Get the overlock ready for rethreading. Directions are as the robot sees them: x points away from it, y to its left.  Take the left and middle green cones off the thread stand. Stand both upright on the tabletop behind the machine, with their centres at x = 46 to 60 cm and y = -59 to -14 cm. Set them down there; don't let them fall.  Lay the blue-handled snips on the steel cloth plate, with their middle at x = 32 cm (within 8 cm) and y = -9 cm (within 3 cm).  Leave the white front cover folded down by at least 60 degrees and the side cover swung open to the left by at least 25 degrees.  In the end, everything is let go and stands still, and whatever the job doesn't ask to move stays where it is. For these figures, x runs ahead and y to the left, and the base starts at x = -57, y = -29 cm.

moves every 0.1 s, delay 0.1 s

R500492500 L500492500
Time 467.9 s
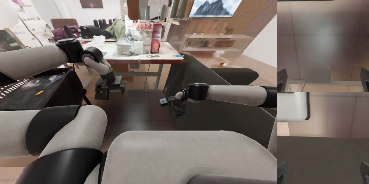C546 R560618320499600497500503600089e616529269 L471577319505600496400505501090e409527262

R500483500 L499484501
R499466500 L498467502
R500452502 L497455503
R502453505e494463486 L497457503
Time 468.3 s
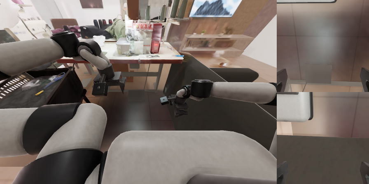C546 R560611319498600495499505600089e616525267 L472569319506600495400506500090e410524261

R502463503e492467487 L497466502
R502474503 L497476502e508472495
R500479504 L498479503
R500487500 L500485502
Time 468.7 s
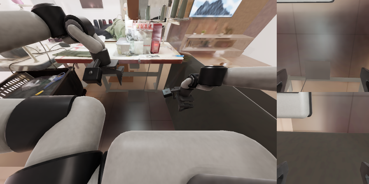C546 R561598320499600497500503600089e614515263 L471557319505600495400505500090e412515260

R499489501e494486495 L500491501
R499493500e495488496 L499495501e505485496
R500494504 L499497501e505486496
R498496504 L499496503
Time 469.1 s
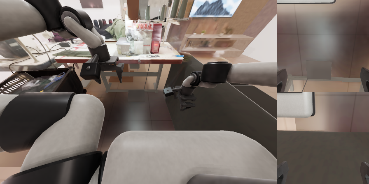C546 R561596318499600495501505600089e613512261 L471555319506600494400506500090e414510259

R499497504 L499497502
R500497504 L499498502
R499497504 L499499502
R499497503 L499499501
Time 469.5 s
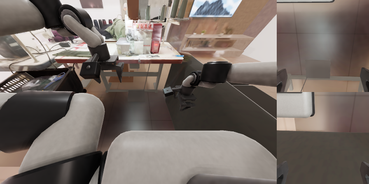C546 R561595319499600495500505600089e613511261 L471554319505600495400505500090e415508259

R500498502
hold
hold
R500493500e500493500 L500493500e500493500
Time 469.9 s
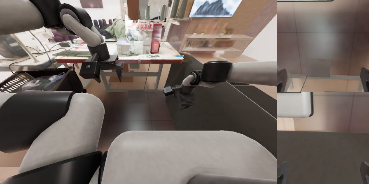C546 R561595319499600496500504600089e613511261 L471554319505600496400505500090e415508259

R500486500e500486500 L500486500e500486500
R501483499e501481501 L499482501e499480500
R501484497e503480505 L498482500e497478501
R501483496e503477506 L500480499e496476502
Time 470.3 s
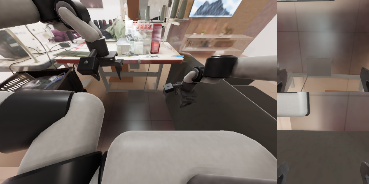C546 R560590321499600499500501600089e612508260 L471550320506600496400506500090e416506258

R501481496e503476505 L501478499e497476502
R501480497e503477505 L500480499e496476502
R500482495e504476506 L499478500e496475502
R499479496e503475506 L500478500e496475502
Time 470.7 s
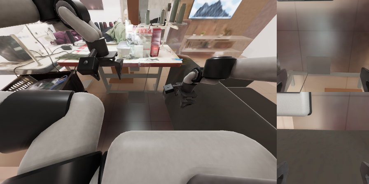C546 R561589316499600498499502600089e613506256 L472547315505600497400505500090e417503253

R500478498e502476504 L501478499e497476502
R500480498e503477504 L500480499e497477502
R500481495e503477505 L500479499e496476502
R500479497e502476504 L501478499e497476502
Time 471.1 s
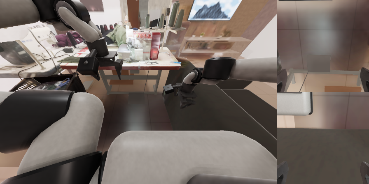C546 R560591318499600498499502600089e612508258 L470550317505600497400505500090e415505255

R500480497e503477505 L500481499e496477502
R500481496e503476506 L499479500e496475502
R500480496e503476505 L500478500e497475502
R501480498e503476505 L500480499e496476502
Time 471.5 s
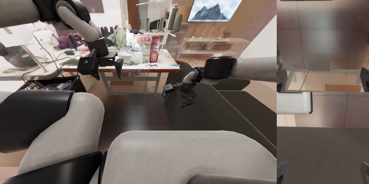C546 R558593320499600499499501600089e610511259 L468552317506600497400506500090e413508256

R501482495e504476506 L500478499e495475502
R501480497e503475505 L500478500e496475502
R499479497e502476504 L500479499e497476502
R500479498e503477504 L500481499e497477502
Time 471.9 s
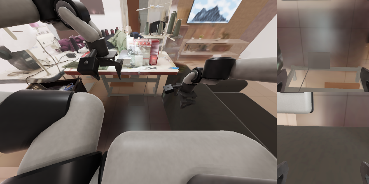C545 R559590319499600498499502600089e611508259 L469550317505600497400505500090e414505255

R500482496e503477505 L500479499e496476502
R500480497e502476504 L500478499e497476502
R501480498e503476504 L500481499e496477502
R501482495e504476506 L500479499e496475502
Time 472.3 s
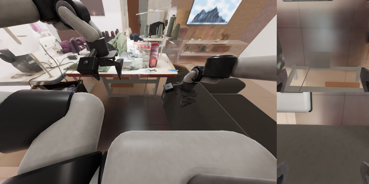C546 R559589321499600499499501600089e611507260 L470549319506600497400506499090e415505257

R500480496e503476505 L500478499e496476502
R499479497e502476503 L501479498e497477501
R500480498e502477504 L500481499e497477502
R500481496e503477505 L500479499e497475502
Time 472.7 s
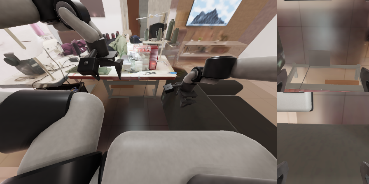C545 R558591319499600498499502600089e610509259 L468551318505600497400505500090e413507257

R500480496e502477504 L500479499e497476502
R501480498e503477504 L500481499e497477502
R501481496e503476505 L500479499e496475502
R500480497e502476504 L500478500e497476502
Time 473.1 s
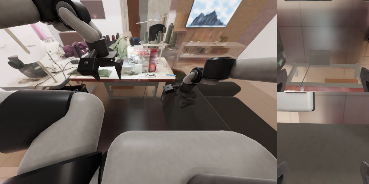C546 R558590320499600498500502600089e610508260 L468549319505600497400505500090e413505258

R500480498e503477505 L500480499e496477502
R501482496e504477506 L499478500e496475502
R501480496e503476504 L500478500e497475502
R501480497e503476505 L499480500e496476502
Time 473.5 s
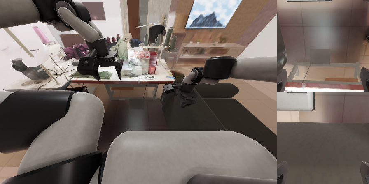C545 R558590321499600498498502600089e611508261 L469550318506600496400506499090e415505256

R500481496e503476506 L500478499e496475502
R500480496e503476505 L500478499e496475502
R501481497e503476506 L500480499e496476502
R501482495e504476507 L500478500e495475503
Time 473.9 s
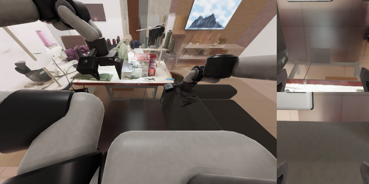C546 R558588318499600499499501600089e610506257 L469548316506600496400506500090e413504255

R500480497e503475506 L500478500e496475502
R499479497e502476504 L500479499e497476502
R501480498e503476504 L500480499e496477502
R501482496e504476506 L500479499e496475502
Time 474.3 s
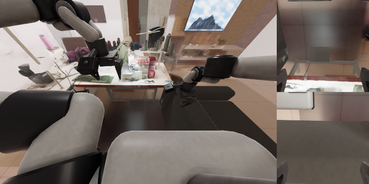C546 R559589319499600498499502600089e611507259 L470548317505600497400505500090e415504255

R500480497e503476505 L500478499e496476502
R499478498e502476503 L501479498e497476501
R500480498e502477503 L501481499e497477502
R500481496e503477505 L500479499e497475502
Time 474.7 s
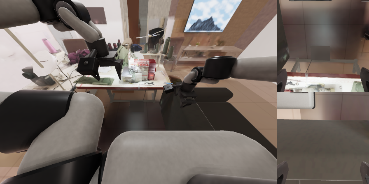C546 R562593320499600498499502600089e614511260 L472553318506600497400506500090e417508256

R501481497e504477506 L499480500e496476502
R500481495e504476507 L499478500e495475502
R499485497e503481506 L500483499e496481502
R500491497e502488504 L501491499e497489502
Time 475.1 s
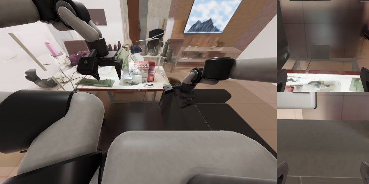C545 R558590319498600497499503600089e611508259 L469548318505600497400505500090e414504256

R501498498e502495503 L501498499e497495502
R501500497e502497504 Le497497502
R500501497e502497504 Le497498501
R500501497e502498504 Le497498501
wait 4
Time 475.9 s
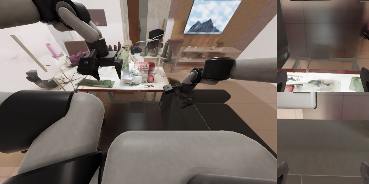C545 R558593317499600497499503600089e611510258 L469552317505600497400505500090e414507255

B505501500
B509502500
B514503500
B517504500
B519505500
B519506500
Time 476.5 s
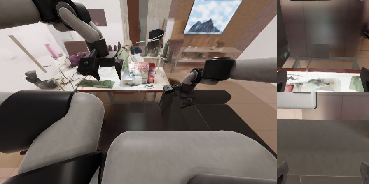C545 R562595319499600497499503600089e615512260 L472553318505600497400505499090e417509256

B519506500
B519506500
B519506500
B519506500
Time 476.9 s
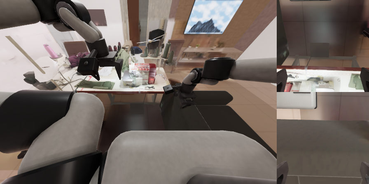C546 R556594320498600497499503600089e609511261 L467552320505600497400505500090e412508258

B519506500
B519505500
B519505500
B519505500
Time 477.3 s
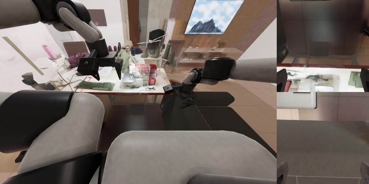C545 R564590322499600497498503600089e617507263 L475549321505600497400505499090e420504259

B519506500
B518506500
B518506500
B518506500
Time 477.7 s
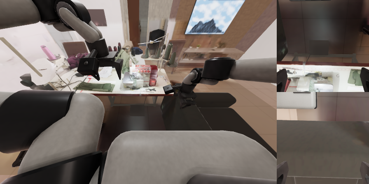C545 R559590319499600497499503600089e612507260 L470549318505600497400505500090e415504257

B519505500
B519505500
B519505500
B519506500
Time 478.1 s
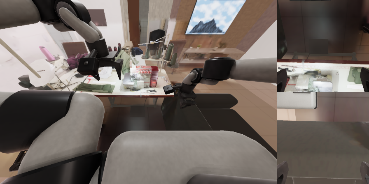C546 R559593317498600497500503600089e611510257 L469551318505600497400505501090e413507256

B519506500
B519506500
B519506500
B519505500
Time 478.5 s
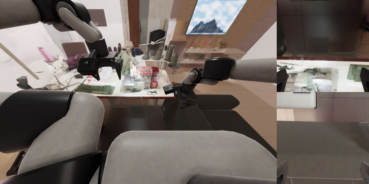C546 R559593321499600497498503600089e612510263 L470551320505600497400505499090e415507257

B519505500
B519505500
B519506500
B519506500
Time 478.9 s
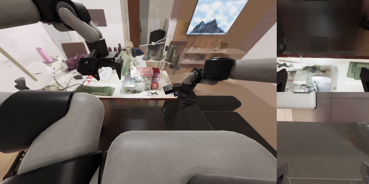C545 R560592321499600497497503600089e614509263 L471550319505600497400505498090e417506257

B519506500
B519506500
B519506500
B518505500
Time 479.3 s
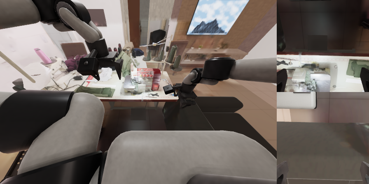C546 R560592320499600497499503600089e613509261 L471551319505600497400505499090e416506257

B518505500
B518505500
B519506500
B519506500
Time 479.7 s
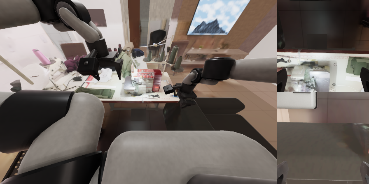C545 R557589320499600497498503600089e611507262 L468548319505600497400505499090e413504257

B519506500
B519506500
B519506500
B519505500
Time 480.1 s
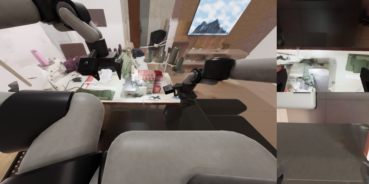C545 R560593322499600497498503600089e613510263 L470551320505600497400505498090e416507258

B519505500
B519505500
B519506500
B519506500
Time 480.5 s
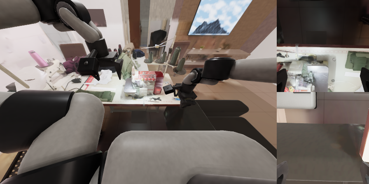C546 R562589322499600497499503600089e615506263 L473548322505600497400505500090e418503260

B519506500
B519506500
B519505500
B519505500
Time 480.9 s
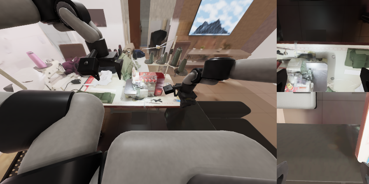C546 R561593319499600497498503600089e614511261 L471552318505600497400505499090e417508256

B519505500
B518506500
B518506500
B518506500
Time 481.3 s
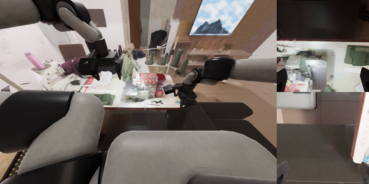C545 R556589324499600497500503600089e609507265 L467548324505600497400505501090e411504263

B519506500
B519506500
B519505500
B519505500
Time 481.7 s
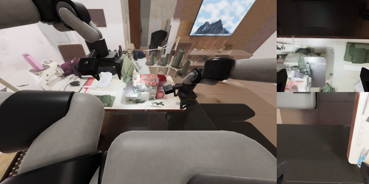C547 R557592324499600497498503600089e610510266 L467551322505600497400505499090e413507260

B519505500
B519506500
B519506500
B519506500
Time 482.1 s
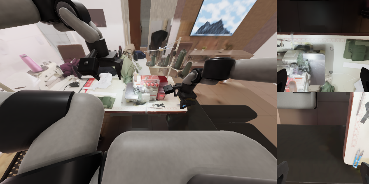C546 R557593316499600497499503600089e610510258 L468551316505600497400505499090e413507254

B519506500
B519505500
B514504500
B509503500
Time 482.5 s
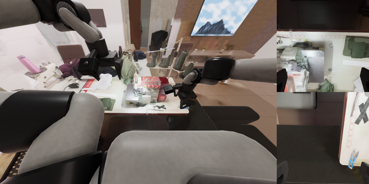C546 R559593320499600497499503600089e612510260 L470551320505600497400505500090e415507258

B505502500
hold
hold
hold
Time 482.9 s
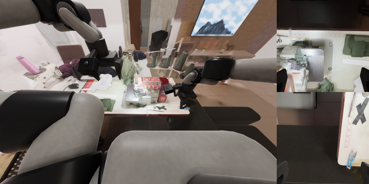C546 R558592319499600497499503600089e611509260 L469551319505600497400505500090e414506257

hold
R506504503
R512509506500501498500
R527521512500503496491
R537531517500503495491
R546539521499504494487e499509511
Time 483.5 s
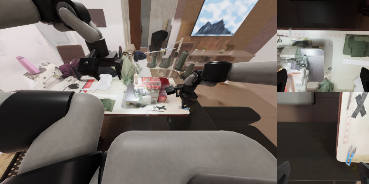C546 R565597323502600497501503600082e611511261 L469551319505600497400505500090e414506257

R549542523500504493492e499512516
R550542525501504492487
R548542526501503493492
R548543525500503494487
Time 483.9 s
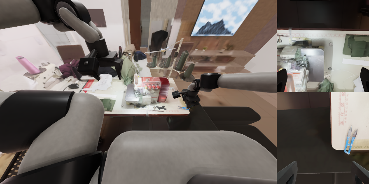C546 R586615331513599496507503600064e611517267 L469551319505600497400505500090e414506257

R548542526500504493492
R542543525500503494490
R533543524500502495494
R516537519500501497495
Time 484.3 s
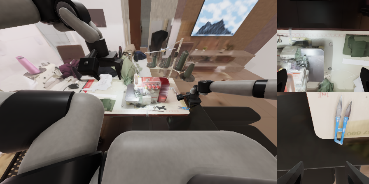C546 R605632341522597495513502599049e610528276 L469551319505600497400505500090e414506257

R503532515
R494523513
R495517511
R497510508
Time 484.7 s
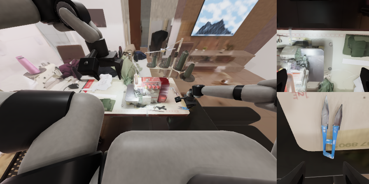C546 R608643346524597495514502599046e608538282 L469551319505600497400505500090e414506257

R498507507
R500502505
R501500504
R501498503
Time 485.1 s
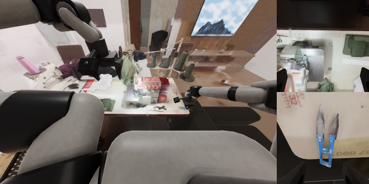C546 R607646348524597494513502599046e606540284 L469551319505600497400505500090e414506257

R501498503
R501498503
R501498503
R501498503
R501499502
hold
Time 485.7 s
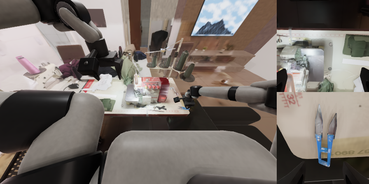C546 R607646348524597495513502599046e606540284 L469551319505600497400505500090e414506257

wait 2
R500501500
R500503500
R499505499
R499506499
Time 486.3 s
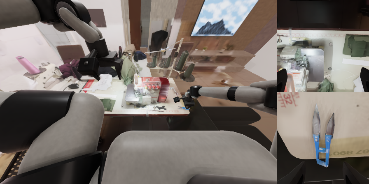C546 R607647349524597496513501599046e606541284 L469551319505600497400505500090e414506257

R499506499
R499505499
R499505499
R499505499
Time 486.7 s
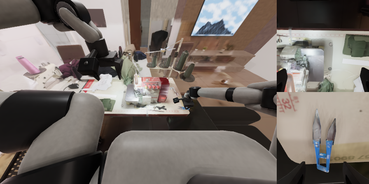C546 R607649348524597496513501599046e606542284 L469551319505600497400505500090e414506257

R500505499
R500506499
R499506499
R499504499
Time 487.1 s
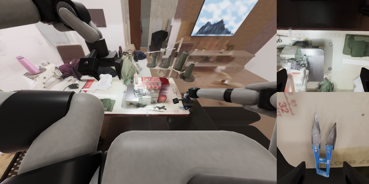C546 R607651348524597496513501599046e605544285 L469551319505600497400505500090e414506257

R499504499
R500504500
R500505499
R499504499
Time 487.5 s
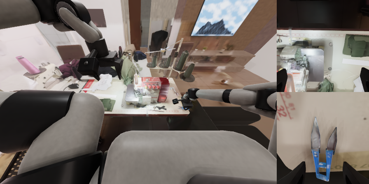C546 R606653349524597496513501599046e605545285 L469551319505600497400505500090e414506257

R500504499
R500504500
R500505499
R499506499
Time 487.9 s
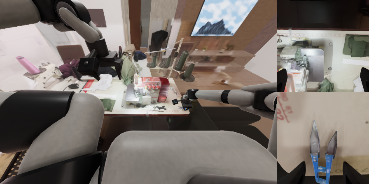C546 R606654349524597496513501599046e605546286 L469551319505600497400505500090e414506257

R499506499
R500500500
R500500500
R500500499
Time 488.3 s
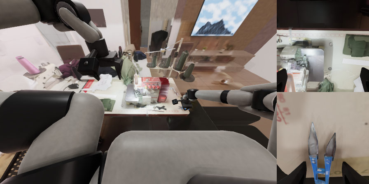C546 R606654349524597496513501599044e604546286 L469551319505600497400505500090e414506257

R499499498
hold
R500498498
R499497498
R499498498500500500463
R500498498500500500463
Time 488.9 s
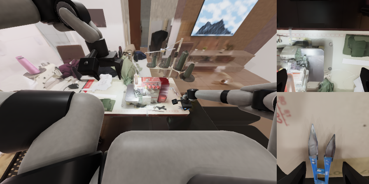C546 R606654349523597496513501599038e604546286 L469551319505600497400505500090e414506257

R501499498500500500477
R500499498499500500492
R500499498499501500492
R500499498500501500492
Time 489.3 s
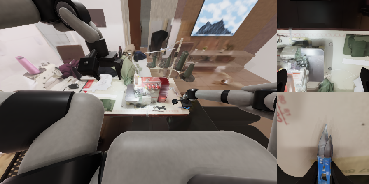C546 R606654349524597497513500599016e604546286 L469551319505600497400505500090e414506257

hold
hold
hold
hold
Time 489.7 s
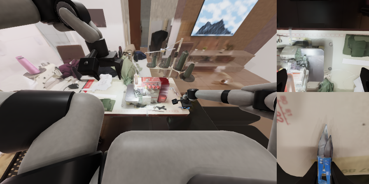C546 R606654349524597496513500599016e605545285 L469551319505600497400505500090e414506257

hold
R501493499
R502485499
R502467497
R502452494500500501490
R497449491
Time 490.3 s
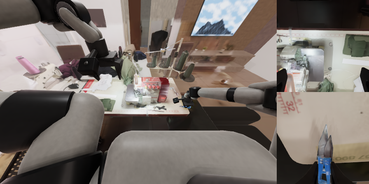C546 R605646348523597497513501599016e607540283 L469551319505600497400505500090e414506257

R495453489500500501490
R475464488499497502490
R460469490500494501490
R443476495500491500490
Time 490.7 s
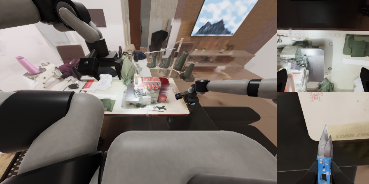C546 R600629343522597497511500599016e609528277 L469551319505600497400505500090e414506257

R434481499500490499490
R429485501500489499490
R427486501500488499490
R429487502500488498490
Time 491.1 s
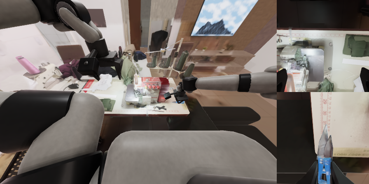C546 R575622341523597500499501600016e604525283 L469551319505600497400505500090e414506257

R428489501500488498490
R426491500500487499490
R426493498500487499490
R427495498501487499490
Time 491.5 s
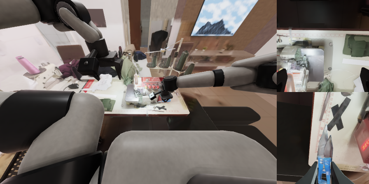C546 R547618341526597503483501599016e592527295 L469551319505600497400505500090e414506257

R428497499501487499490
R428499498500487499490
R428499498500487499490
R428500501501487499490
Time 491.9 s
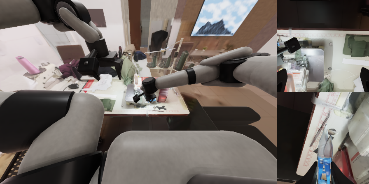C546 R520617341526596508467501594016e573530304 L469551319505600497400505500090e414506257

R428501505501487499490
R436503516501488498490
R444505523500490498490
R458508533500493499490
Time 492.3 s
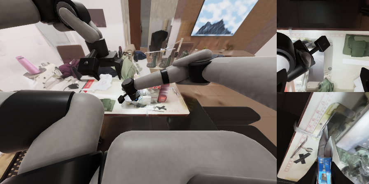C546 R495618346527595514452501588016e552533308 L469551319505600497400505500090e414506257

R468509539501495500490
R481510534500497500490
R488511525499498499490
R494510518
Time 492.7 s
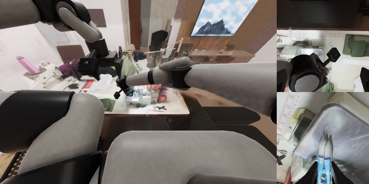C546 R485623360528595515447502585016e539538308 L469551319505600497400505500090e414506257

R499506520503499501490
R503504514
R501505507
R500502505
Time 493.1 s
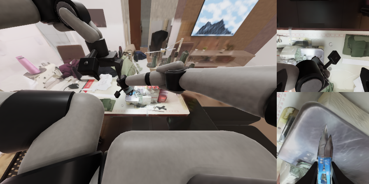C546 R485625365528595517446501584016e535541307 L469551319505600497400505500090e414506257

R500501503
R500500502
hold
R500499502
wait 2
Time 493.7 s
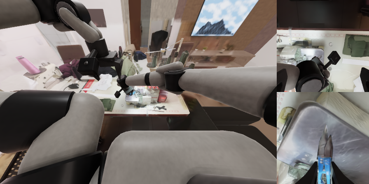C546 R485626366528595517446501584016e535541307 L469551319505600497400505500090e414506257

hold
hold
R499502500
R498504500
R498505500
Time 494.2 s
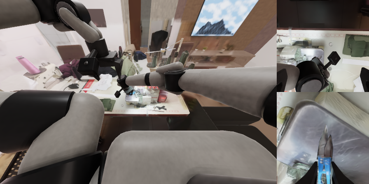C546 R485626367527595517446500584016e535542307 L469551319505600497400505500090e414506257

R497503499
R500500500
R500500500
hold
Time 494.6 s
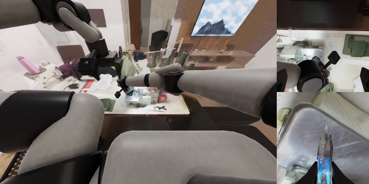C546 R485627367527595517446501584016e534543307 L469551319505600497400505500090e414506257

hold
R499498500500500500521
R499496500500500500521
R499497499500500500515
R499498499
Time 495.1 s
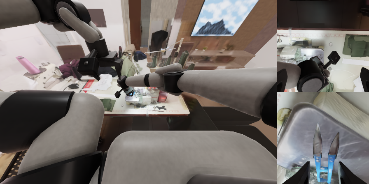C546 R485627367527595517446500584035e534543307 L469551319505600497400505500090e414506257

R499498499
R499498499
R499498498
R499499498
hold
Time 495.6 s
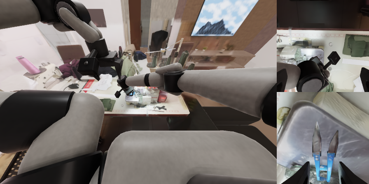C546 R484627367527595517446500584035e534542307 L469551319505600497400505500090e414506257

hold
hold
R499493499
R499487498
R499482493502500502500
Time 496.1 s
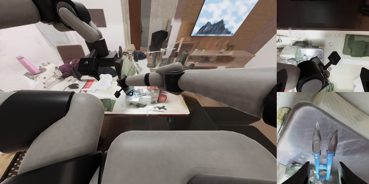C546 R484625367527595518445500584035e535541307 L469551319505600497400505500090e414506257

R500480490503500504500
R503488483510498510490
R506497478517496515490
R511507467519495518484
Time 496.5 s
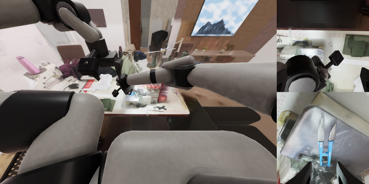C546 R481618361515594529444484581027e545538308 L469551319505600497400505500090e414506257

R512508466521496521489
R512512466522496521488
R510515467522498521494
R508524474521503519492
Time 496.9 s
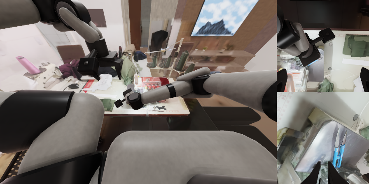C546 R484620348485580558450443565006e564549306 L469551319505600497400505500090e414506257

R506531479520507517500
R505539488517510514500
R504543493514512511500
R504537498509510508500
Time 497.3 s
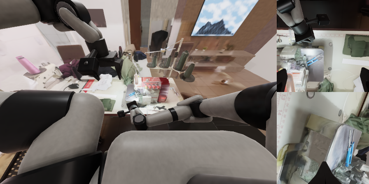C546 R486631343476555580471417548000e569574296 L469551319505600497400505500090e414506257

R498527498506506506500
R496517502504503503500
R498515504
R497509503e498510490
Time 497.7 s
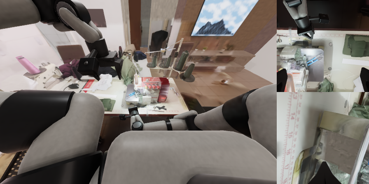C546 R487642343481547586480412543000e566588286 L469551319505600497400505500090e414506257

R498506503e499509491
R499507499
R500506498
R500502499
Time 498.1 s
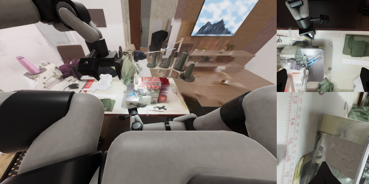C546 R486643344480545587481411541000e566591284 L469551319505600497400505500090e414506257

R501503499
R500502500
R500502500
hold
hold
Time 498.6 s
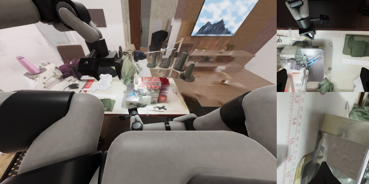C546 R487643344480545587481411542000e565591284 L469551319505600497400505500090e414506257

R500502507
R499503515
R499504525
R496505530
R496505531
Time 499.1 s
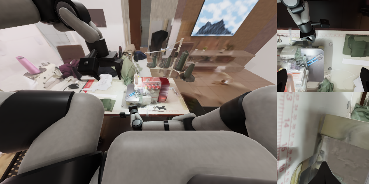C546 R486646351481546587481411542000e564591285 L469551319505600497400505500090e414506257

R493504528
R486501516
R481498506e483503499
R477497501e483504497
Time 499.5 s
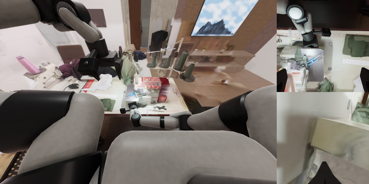C546 R484648361481546587480412542000e558590287 L469551319505600497400505500090e414506257

R478499500
R477499499
R474497500
R471496501
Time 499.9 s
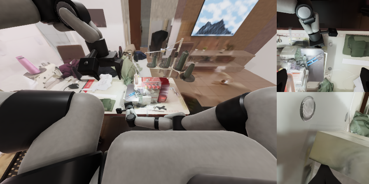C546 R476649361481546587480412543000e550591287 L469551319505600497400505500090e414506257

R470496502
R471495503
R471494504
R472495505
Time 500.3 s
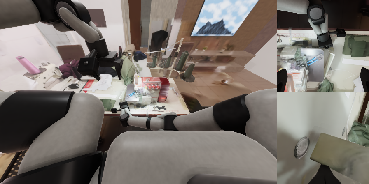C546 R466649362482547586480412544000e539590286 L469551319505600497400505500090e414506257

R474494507
R484493503
R492492498
R507491484
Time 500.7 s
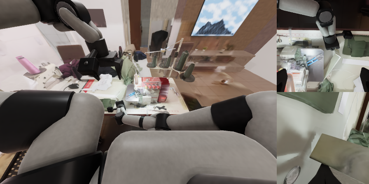C546 R458649363481547586481412544000e532588286 L469551319505600497400505500090e414506257

R519492470
R530493463e549516493
R537490464
R545480474
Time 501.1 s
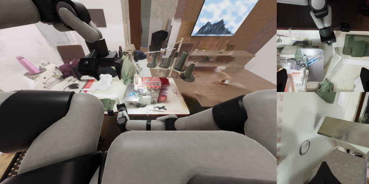C546 R465644351480546586482412543000e545592284 L469551319505600497400505500090e414506257

R553473484
R564470497500500498500
R568473500500499496500
R569477509498498491500
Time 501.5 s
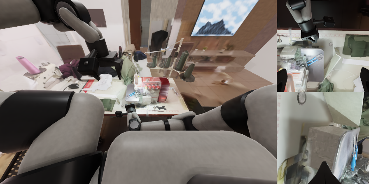C546 R485633345479546586482411543000e567587287 L469551319505600497400505500090e414506257

R569480516497497487500
R561481526497496485500
R552486529496495484500
R535494528497496489500
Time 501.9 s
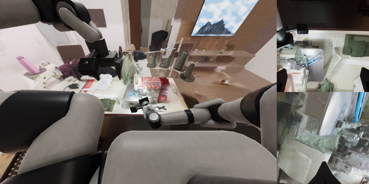C546 R510626353484554583465418546000e587570291 L469551319505600497400505500090e414506257

R520497526500498494500
R509504520
R505504516
R501501512
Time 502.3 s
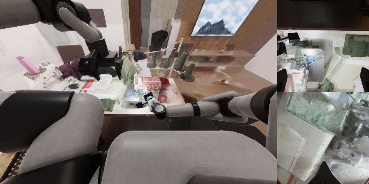C546 R518626362487556582457422546000e591562292 L469551319505600497400505500090e414506257

R499500508
R499501503
hold
hold
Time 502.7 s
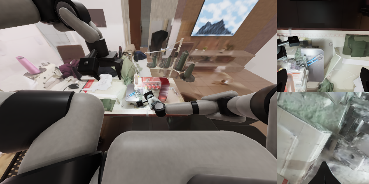C546 R519626365487556582457423546000e591562293 L469551319505600497400505500090e414506257

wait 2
R499501500
R499503500
R500504501
R499504501
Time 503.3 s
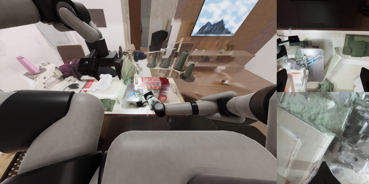C546 R519628365487557581457423547000e591563293 L469551319505600497400505500090e414506257

R500504501
R499503500
R499504499
R499506498
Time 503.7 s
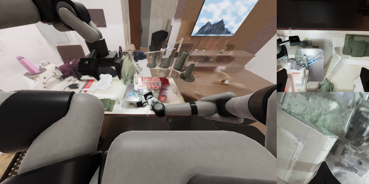C546 R519629366487556582457422546000e590564292 L469551319505600497400505500090e414506257

R500507498
R500500500500500500500
R500500500
hold
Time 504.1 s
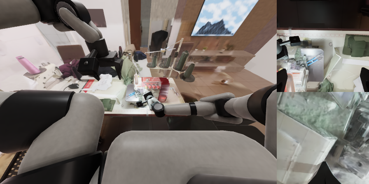C546 R519629366486555583457422545000e590564292 L469551319505600497400505500090e414506257

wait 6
R500503500
R500503500
R500503496
R501502493
R501501488
R499502483
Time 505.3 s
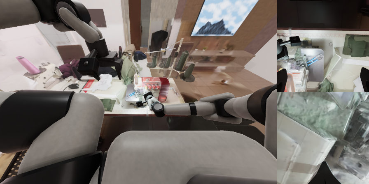C546 R518629366486555583458421545000e590564292 L469551319505600497400505500090e414506257

R499504482
R500505483
R500507481
R500508480
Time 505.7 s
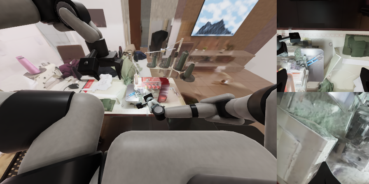C546 R518628361487554583458421544000e591565291 L469551319505600497400505500090e414506257

R500510480
R500511479
R500513478
R500515478
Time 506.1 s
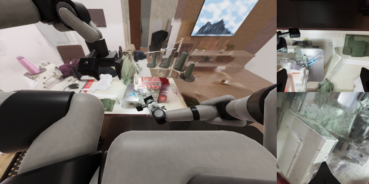C546 R518629356487553584458420543000e591566290 L469551319505600497400505500090e414506257

R500516479497499500500
R501519479496500500500
R501521478496500499500
R501521477496500499500
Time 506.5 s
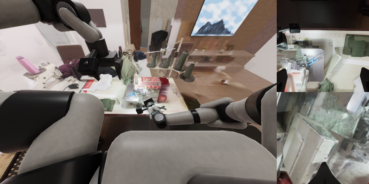C546 R518631352486551585458419542000e591568289 L469551319505600497400505500090e414506257

R502520479496500499500
R502512488
R502509494
R502512493
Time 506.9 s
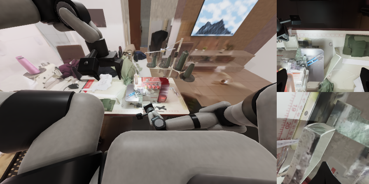C546 R518639344486557581457423547000e591571287 L469551319505600497400505500090e414506257

R500502493
R499492494
R498482491
R499476490
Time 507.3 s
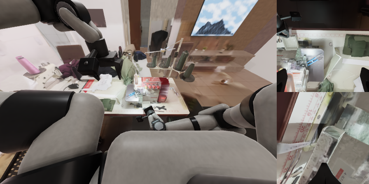C546 R518641341486557581458423547000e591572286 L469551319505600497400505500090e414506257

R501476490
R502478491
R501486495
R501493501
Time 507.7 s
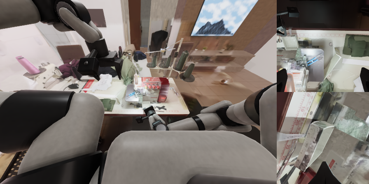C546 R518634336486556581458422546000e592569287 L469551319505600497400505500090e414506257

R502499503
R502500503
R500500500500500500500
R500500500
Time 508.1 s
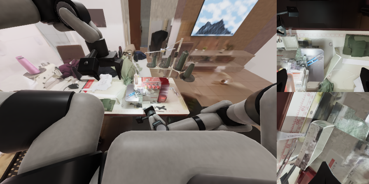C546 R518634336486557581457423547000e592568287 L469551319505600497400505500090e414506257

hold
R501498501
R502497503
R502497503
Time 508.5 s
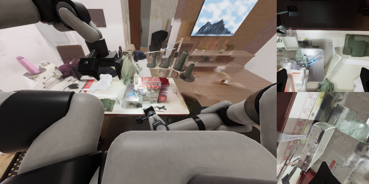C546 R518634336486557581457423547000e592569287 L469551319505600497400505500090e414506257

R500498502
hold
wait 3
R505496495498501500500 L496504500500496499500
R510494490496502501500 L492509501500493498500
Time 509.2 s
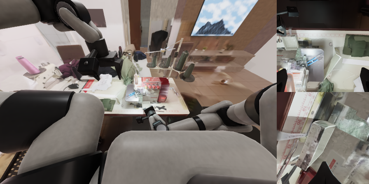C546 R518634336486557581458423547000e593568286 L468551319505600496400505498090e414506256

R523487478491503502500 L485519503501485496500e508475475
R536485467486505502500 L479520506503478495500
R547482460484506501514 L468521508503470496500
R553481457483507501508 L466527511501467495500
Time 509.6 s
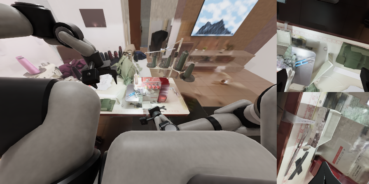C546 R527627327487566574464427558001e602559280 L461561320513599497405512473090e416501249

R557482455482507500519 L475524518498467493500
R559482457483508499512 L484517524496467492500
R560482458484508498526 L495506534493467490492
R560480461486508498519 L503501538491468488492
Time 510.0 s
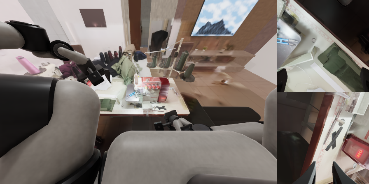C546 R548622307492583555470446578024e614535260 L452570328522597502429518431088e418498247

R561475467488508498528e484424395 L514492545491470487489
R564476467487510497520 L520488548489471486493
R553480471490508498522 L525485549489471485489
R548484475492508497513 L528487549488471482493
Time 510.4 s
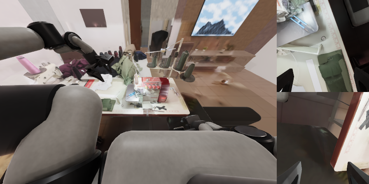C546 R568614292495593537477463590059e608508225 L456565347534594503469515406072e411516258

R535491477492506498513e467489455 L530483548490473483492e516547553
R527492484495504498507e476490476 L532471547494478486500e522511546
R514496486495502500507 L523471533498486492500
R508498488496502501500 L513480523499490495500
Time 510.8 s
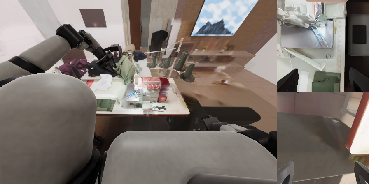C546 R582610285500596529482471594075e596504204 L464562363550586505505503400062e413536275

R506497494 L509492514498493496500
R504499493497502500500 L507497510498495497500e506487507
R502500496 L505497508499497498500e504483503
L503492507501497499500
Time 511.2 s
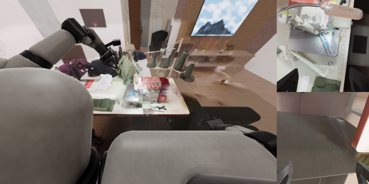C546 R584609282500596526483474595078e593504201 L467561368553584507515498401062e416535280

R499500498 L500492505
R499500498e499503496 L501497502
L501499501
hold
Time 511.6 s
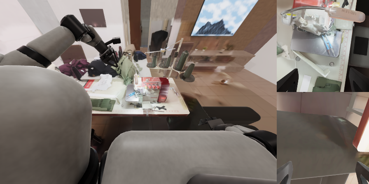C546 R584609283501597526483475595078e593504201 L467559369553584509517500401062e417532280

R499501498
R500501498
hold
hold
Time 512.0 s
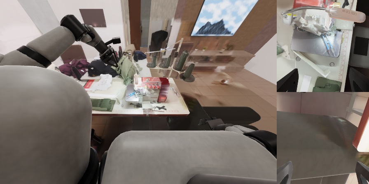C546 R584609282501597525484475595078e593504201 L467559370553584509517500402062e417532280

hold
B505500500
B510498500
B514496500
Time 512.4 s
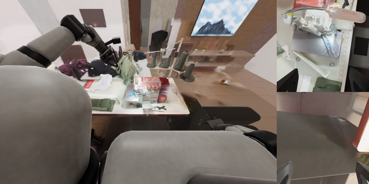C546 R584609282501597525484475595078e593504201 L467559370553584509517500402062e417532281

B517495500
B518494500
B518493500
B519493500
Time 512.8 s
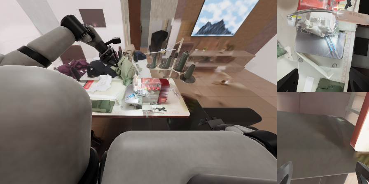C546 R585610280501597525483475595078e593505199 L467559367553584509518500402062e418533278

B519492500
B519492500
B518492500
B518493500
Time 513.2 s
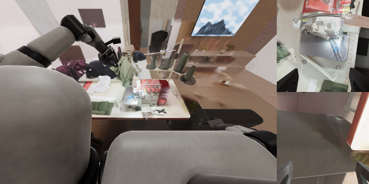C545 R584605282501597525485475596078e591501200 L468555371553584509516500401062e417529283

B518493500
B518493500
B519493500
B519493500
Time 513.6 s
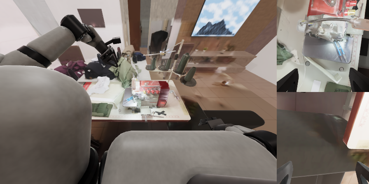C546 R585608285500597525482475595078e594503203 L466557371553584510519500402062e417531281

B519492500
B519492500
B518492500
B518493500
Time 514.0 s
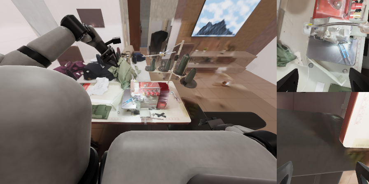C545 R586608287501597525484475595078e594504206 L469558375553584509517500401062e419532286

B518493500
B518493500
B519493500
B519492500
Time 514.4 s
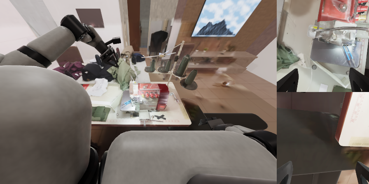C546 R578608281501597525484475596078e586504199 L461558369553584509517500401062e411532280

B519492500
B518492500
B518493500
B518493500
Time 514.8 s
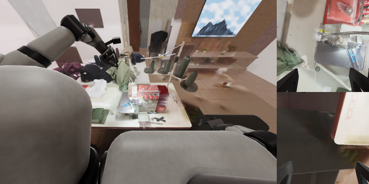C545 R585608284500597525483475595078e594503202 L467558370553584510518500402062e418531281

B518493500
B519493500
B519492500
B519492500
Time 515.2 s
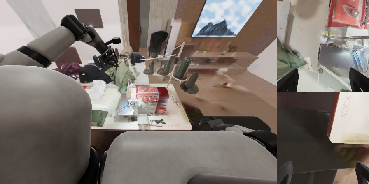C545 R583609282501597525484475595078e591505201 L465559370553584509517500402062e415533281

B519492500
B518493500
B518493500
B518493500
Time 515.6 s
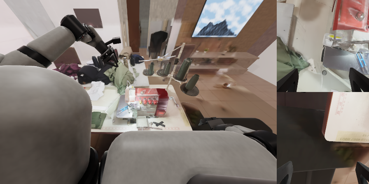C546 R585612281501597525483475595078e594507199 L468562368553584510518500402062e418535278

B518493500
B519492500
B519492500
B519492500
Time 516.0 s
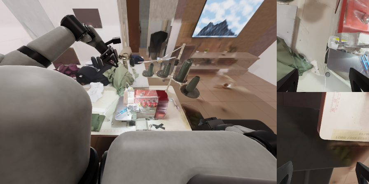C545 R584607284501597525484475595078e592502203 L466557372553584509518500402062e416530282

B518493500
B518493500
B518493500
B518493500
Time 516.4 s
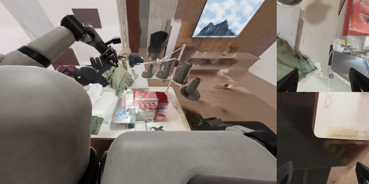C545 R580610285501597525484475596078e588505203 L464559373553584509517500401062e413533284

B519492500
B519492500
B519492500
B519493500
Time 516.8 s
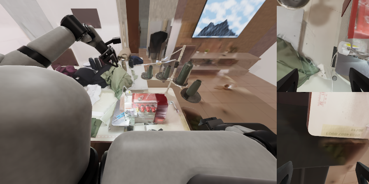C545 R585608283501597525483475595078e594503201 L468557370553584510518500402062e418531281

B514494500
B509496500
hold
hold
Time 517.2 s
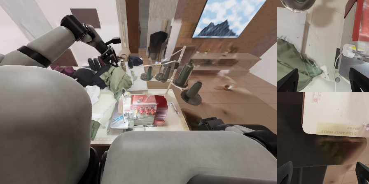C545 R584608281501597525484475596078e592503200 L467557370553584509517500401062e417531281

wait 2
L506500504
L513501508
L529503518
L541504526e528498531
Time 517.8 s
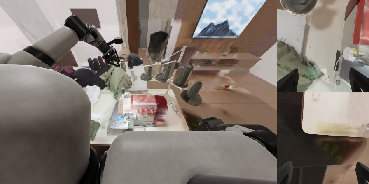C545 R584608281501597525484475596078e592503200 L471558372553584509517499401062e420531284

L556505530500502499500e537497537
L562502531501503500500
L567502527502505500500
L570506521501507499500
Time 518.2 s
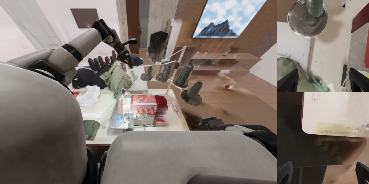C545 R584608281501597525484475596078e592503200 L491561383553584507515499401062e433532297

L563508516500508499495
L555507512500507500495
L543504508500506500500e534492513
L533503505500505500500e527491508
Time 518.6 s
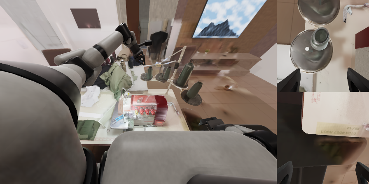C545 R584608281501597525484475596078e592503200 L514565390554584503507499400057e450533307

L522500505
L516500504501502499500
L512501503
L507501503
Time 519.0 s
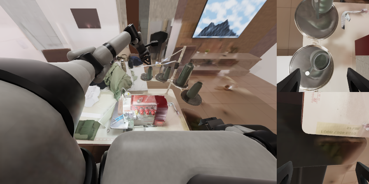C545 R584608281501597525484475596078e592503200 L522566391555584500503498400057e458531309

L503500502e505494500
L501499502e503494500
L499498501
L498499502
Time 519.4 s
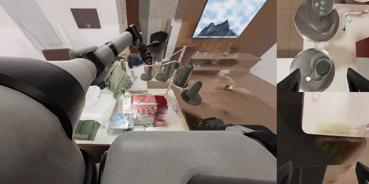C545 R584608281501597525484475596078e592503200 L524566391555584500502499400057e459530309

L498500502
L498499501
hold
hold
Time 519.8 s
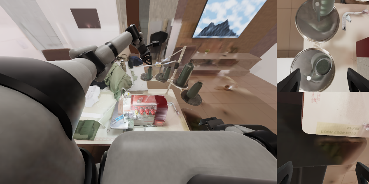C545 R584608281501597525484475596078e592503200 L524566391555584500503499400057e459530309

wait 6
L500507500
L501515500
L502524499
L504532497
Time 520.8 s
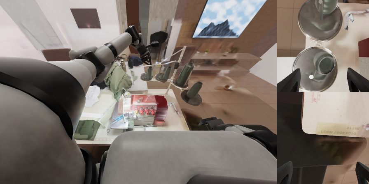C545 R584608281501597525484475596078e592503200 L523568392555584502504500400057e459531309

L506527497
L509520497
L510512498
L511509498
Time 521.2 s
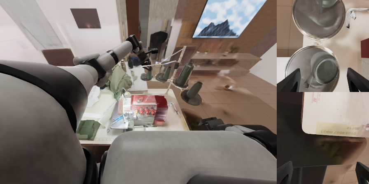C545 R584608281501597525484475596078e592503200 L524577392555584502504499400057e459535310

L507506498499502500460
L503505498499501501460
L502503498499501501471
L503503497499501500479
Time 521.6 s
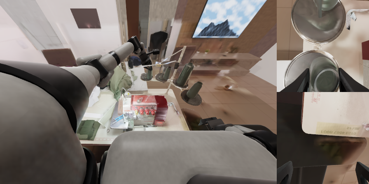C545 R584608281501597525484475596078e592503200 L526578392555584502503500400035e460536310

L502503497499501500479
L502502497499501500479
L502502498
L502502498
L502502498
L501502498
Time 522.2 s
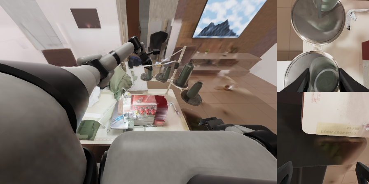C545 R584608281501597525484475596078e592503200 L527578392555584501502500400035e460536310

L500502498
L500502498
L500502499
L500502499
L500502499
L500495499
L499488499
L493485495500501500490
L487484493501502500490
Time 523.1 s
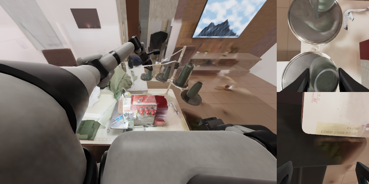C545 R584608281501597525484475596078e592503200 L527578390554584499501498400035e459536310

L473485486501505500490
L463488479502508500490
L457491476502508500490
L454495476501508500490
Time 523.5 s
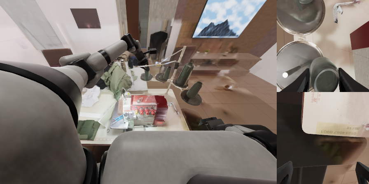C545 R584608281501597525484475596078e592503200 L517575383554584494491499400035e449535306

L461506480501506500490
L468513485502505500490
L480530490e483505488
L486542496e491512493
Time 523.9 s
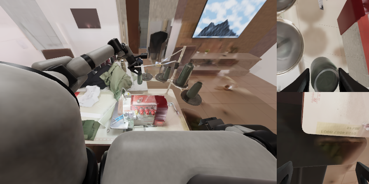C545 R584608281501597525484475596078e592503200 L504580374553584488481498402035e436537299

L491548501
L491550503
L494553504
L500553504
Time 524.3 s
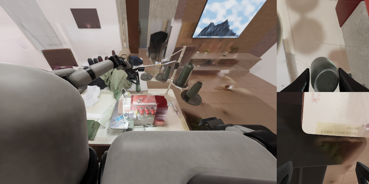C545 R584608281501597525484475596078e592503200 L500602372553584487480498402035e434544297

L508548504
L512544503
L509533505
L506524505
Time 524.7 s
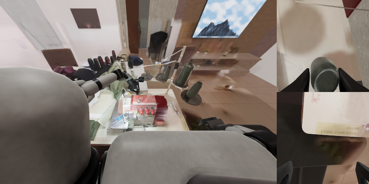C545 R584608281501597525484475596078e592503200 L502623371553584487481497402035e438555298

L502515507
L502509508e505511500
L502503509503499499490e504509500
L502499508
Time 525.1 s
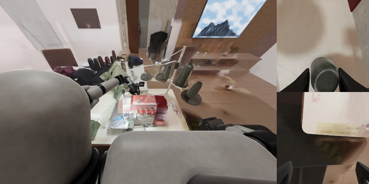C545 R584608281501597525484475596078e592503200 L503632371552584487480497402035e441560298

L500498506501499499519
L498498505501499499519
L498498504501499500516
L499494506
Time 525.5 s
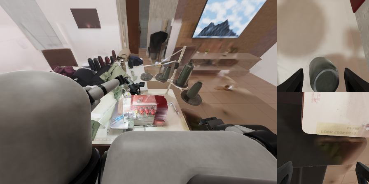C545 R584608281501597525484475596078e592503200 L503633371553584487480498402051e442561298

L499493507
L499493506
L499494505
L499496504
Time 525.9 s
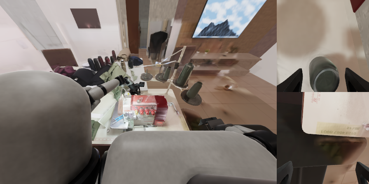C545 R584608281501597525484475596078e592503200 L503633371553584487480498402052e442562298

L498497503
L499498502
L499498501
L500499501
L498493501
L496486501
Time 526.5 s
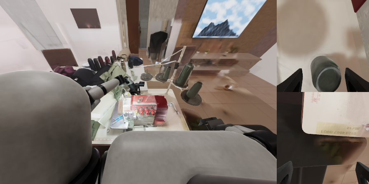C545 R584608281501597525484475596078e592503200 L503633372553584488481498402052e441561298

L492469501
L491456499
L491443500
L492438500
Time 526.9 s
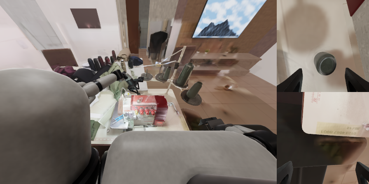C545 R584608281501597525484475596078e592503200 L500619373553584489482499402052e437555297

L494434500
L494432502
L502434505500498497500e496477500
L510437508500495495500e501481503
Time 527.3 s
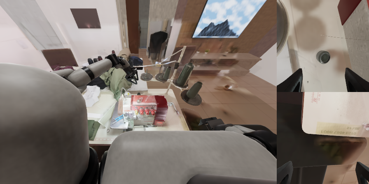C545 R584608281501597525484475596078e592503200 L499593374554584490483499402052e433543297

L526447512499492490500
L538452516499489487500
L552461520498487485500
L556469522497486486500
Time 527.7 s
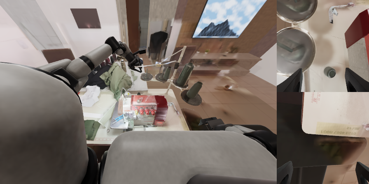C545 R584608281501597525484475596078e592503200 L509571380566575497497499400052e438539300

L563485517494488489500
L568495512492490492500
L562502508492492495505
L554503505493494497505
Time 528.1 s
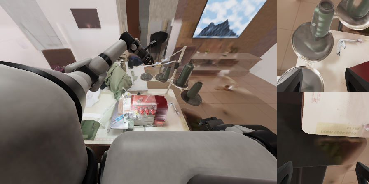C545 R584608281501597525484475596078e592503200 L532566387575566504515490402053e453541308

L539503504495496499500
L530503503496497499500
L520502503497497499500
L516502502498498500500
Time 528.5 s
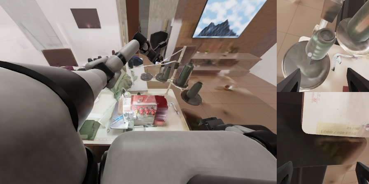C545 R584608281501597525484475596078e592503200 L546568389576564503520482404056e466540312

L511501502499499500500
L508500502
L504500501
L502501501
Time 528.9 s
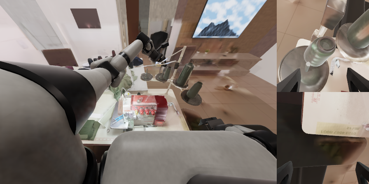C545 R584608281501597525484475596078e592503200 L550568389576564503521480404056e470539312

hold
hold
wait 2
L507505501
L513510501
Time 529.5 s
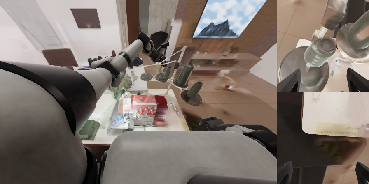C545 R584608281501597525484475596078e592503200 L550568389576565504522480404056e471540312

L522514501
L527517501
L524515501
L520510501
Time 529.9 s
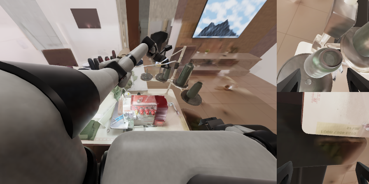C545 R584608281501597525484475596078e592503200 L558574391576565504522481404056e477540312

L514505502
L510504501
L506501500500500500460
L503499499500500500460
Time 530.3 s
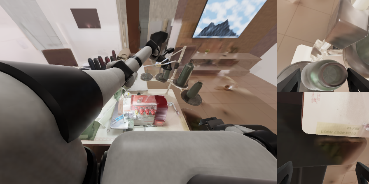C545 R584608281501597525484475596078e592503200 L563577391576565504522480405051e483539312

L501498499500500500467
L500499500500500500468
L499500500500500500468
hold
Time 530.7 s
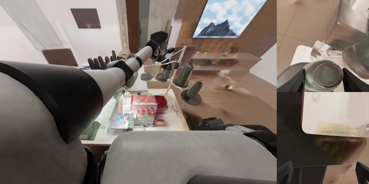C545 R584608281501597525484475596078e592503200 L563577391576565504522480404045e483539312

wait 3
L500494500
L499487500
L496486494
L493486490500500499470
L483495488500500500470
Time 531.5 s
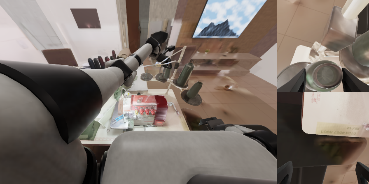C545 R584608281501597525484475596078e592503200 L562572390576565504522480405043e481539312

L472503488499500500470
L459504492
L453501496
L451499495
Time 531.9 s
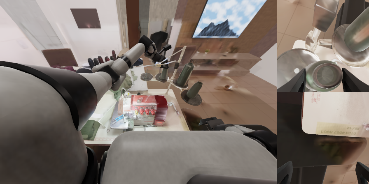C545 R584608281501597525484475596078e592503200 L551571386576564505522481404043e467543311

L451499492500501501490
L448499490500505500490
L446499489501508500490
L443502488501511500490
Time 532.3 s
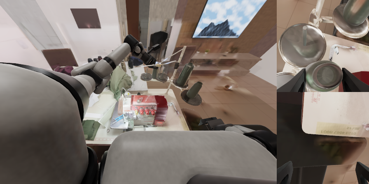C545 R584608281501597525484475596078e592503200 L532570383576565503519482403043e451544307

L444503486501513500490
L443508487501512501490
L444513487501511501490
L446519488500510500490
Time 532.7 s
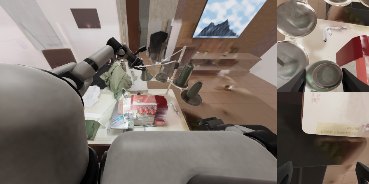C545 R584608281501597525484475596078e592503200 L510572378576565491502484401043e437543300

L447524489500508500490
L457536492499506500490
L463546494498504500490
L478553494
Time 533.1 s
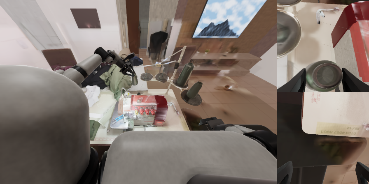C545 R584608281501597525484475596078e592503200 L492583375574565484492485401043e430546295

L489555495e502518498
L494556497e507518500
L498557498
L500553498
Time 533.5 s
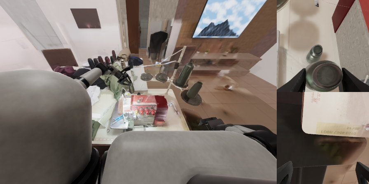C545 R584608281501597525484475596078e592503200 L485605373574565482490484402043e431554294

L501551498
L501537500
L503528500
L504518501
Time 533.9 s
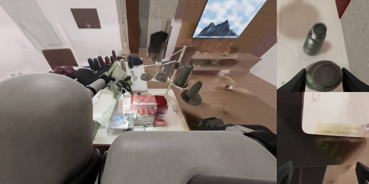C545 R584608281501597525484475596078e592503200 L484624372574565481490482402043e436562295

L504513501
L503509501e507498505
L502507500e506496505
L502503500500500500517
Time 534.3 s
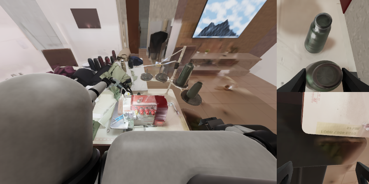C545 R584608281501597525484475596078e592503200 L484630372574565481490483402043e440564297

L504498502501501500517
L504498500501501500516
L503499500
hold
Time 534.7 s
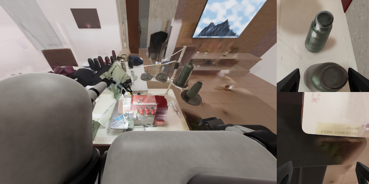C545 R584608281501597525484475596078e592503200 L485631373574565482491483402059e440563297

hold
L501498500
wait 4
L498494500
L494488501
L487471501
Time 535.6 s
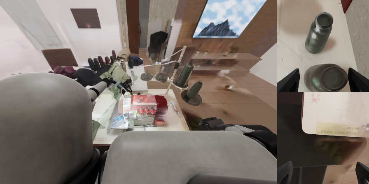C545 R584608281501597525484475596078e592503200 L485629373574565482490484402059e439562297

L482458500
L480452499
L482455497
L486466494
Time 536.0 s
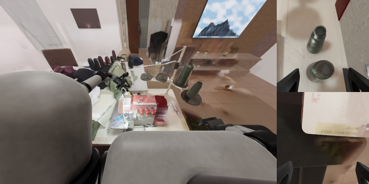C545 R584608281501597525484475596078e592503200 L480613373574565483490485402059e433555295

L489474495
L492483496e494483497
L495487496e497484499
L495490499
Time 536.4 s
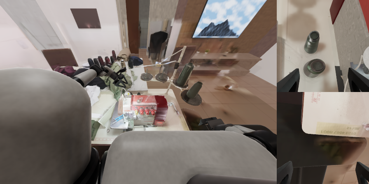C545 R584608281501597525484475596078e592503200 L477603372574565481490484402059e428549293

L493492500
L497496499
L498499500
hold
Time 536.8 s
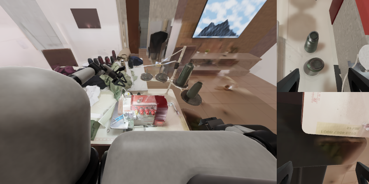C545 R584608281501597525484475596078e592503200 L475601372574565482490484402059e428546292

hold
hold
hold
hold
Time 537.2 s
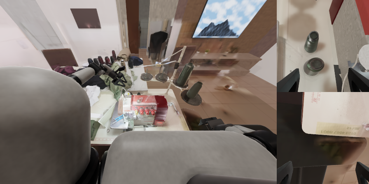C545 R584608281501597525484475596078e592503200 L475601372574565482490484402059e428546292

hold
hold
hold
hold
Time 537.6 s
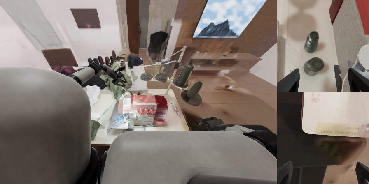C545 R584608281501597525484475596078e592503200 L475601372574565482490484402059e428546292

hold
hold
hold
hold
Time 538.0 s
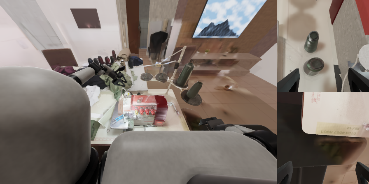C545 R584608281501597525484475596078e592503200 L475601372574565482491484402059e428546292

done
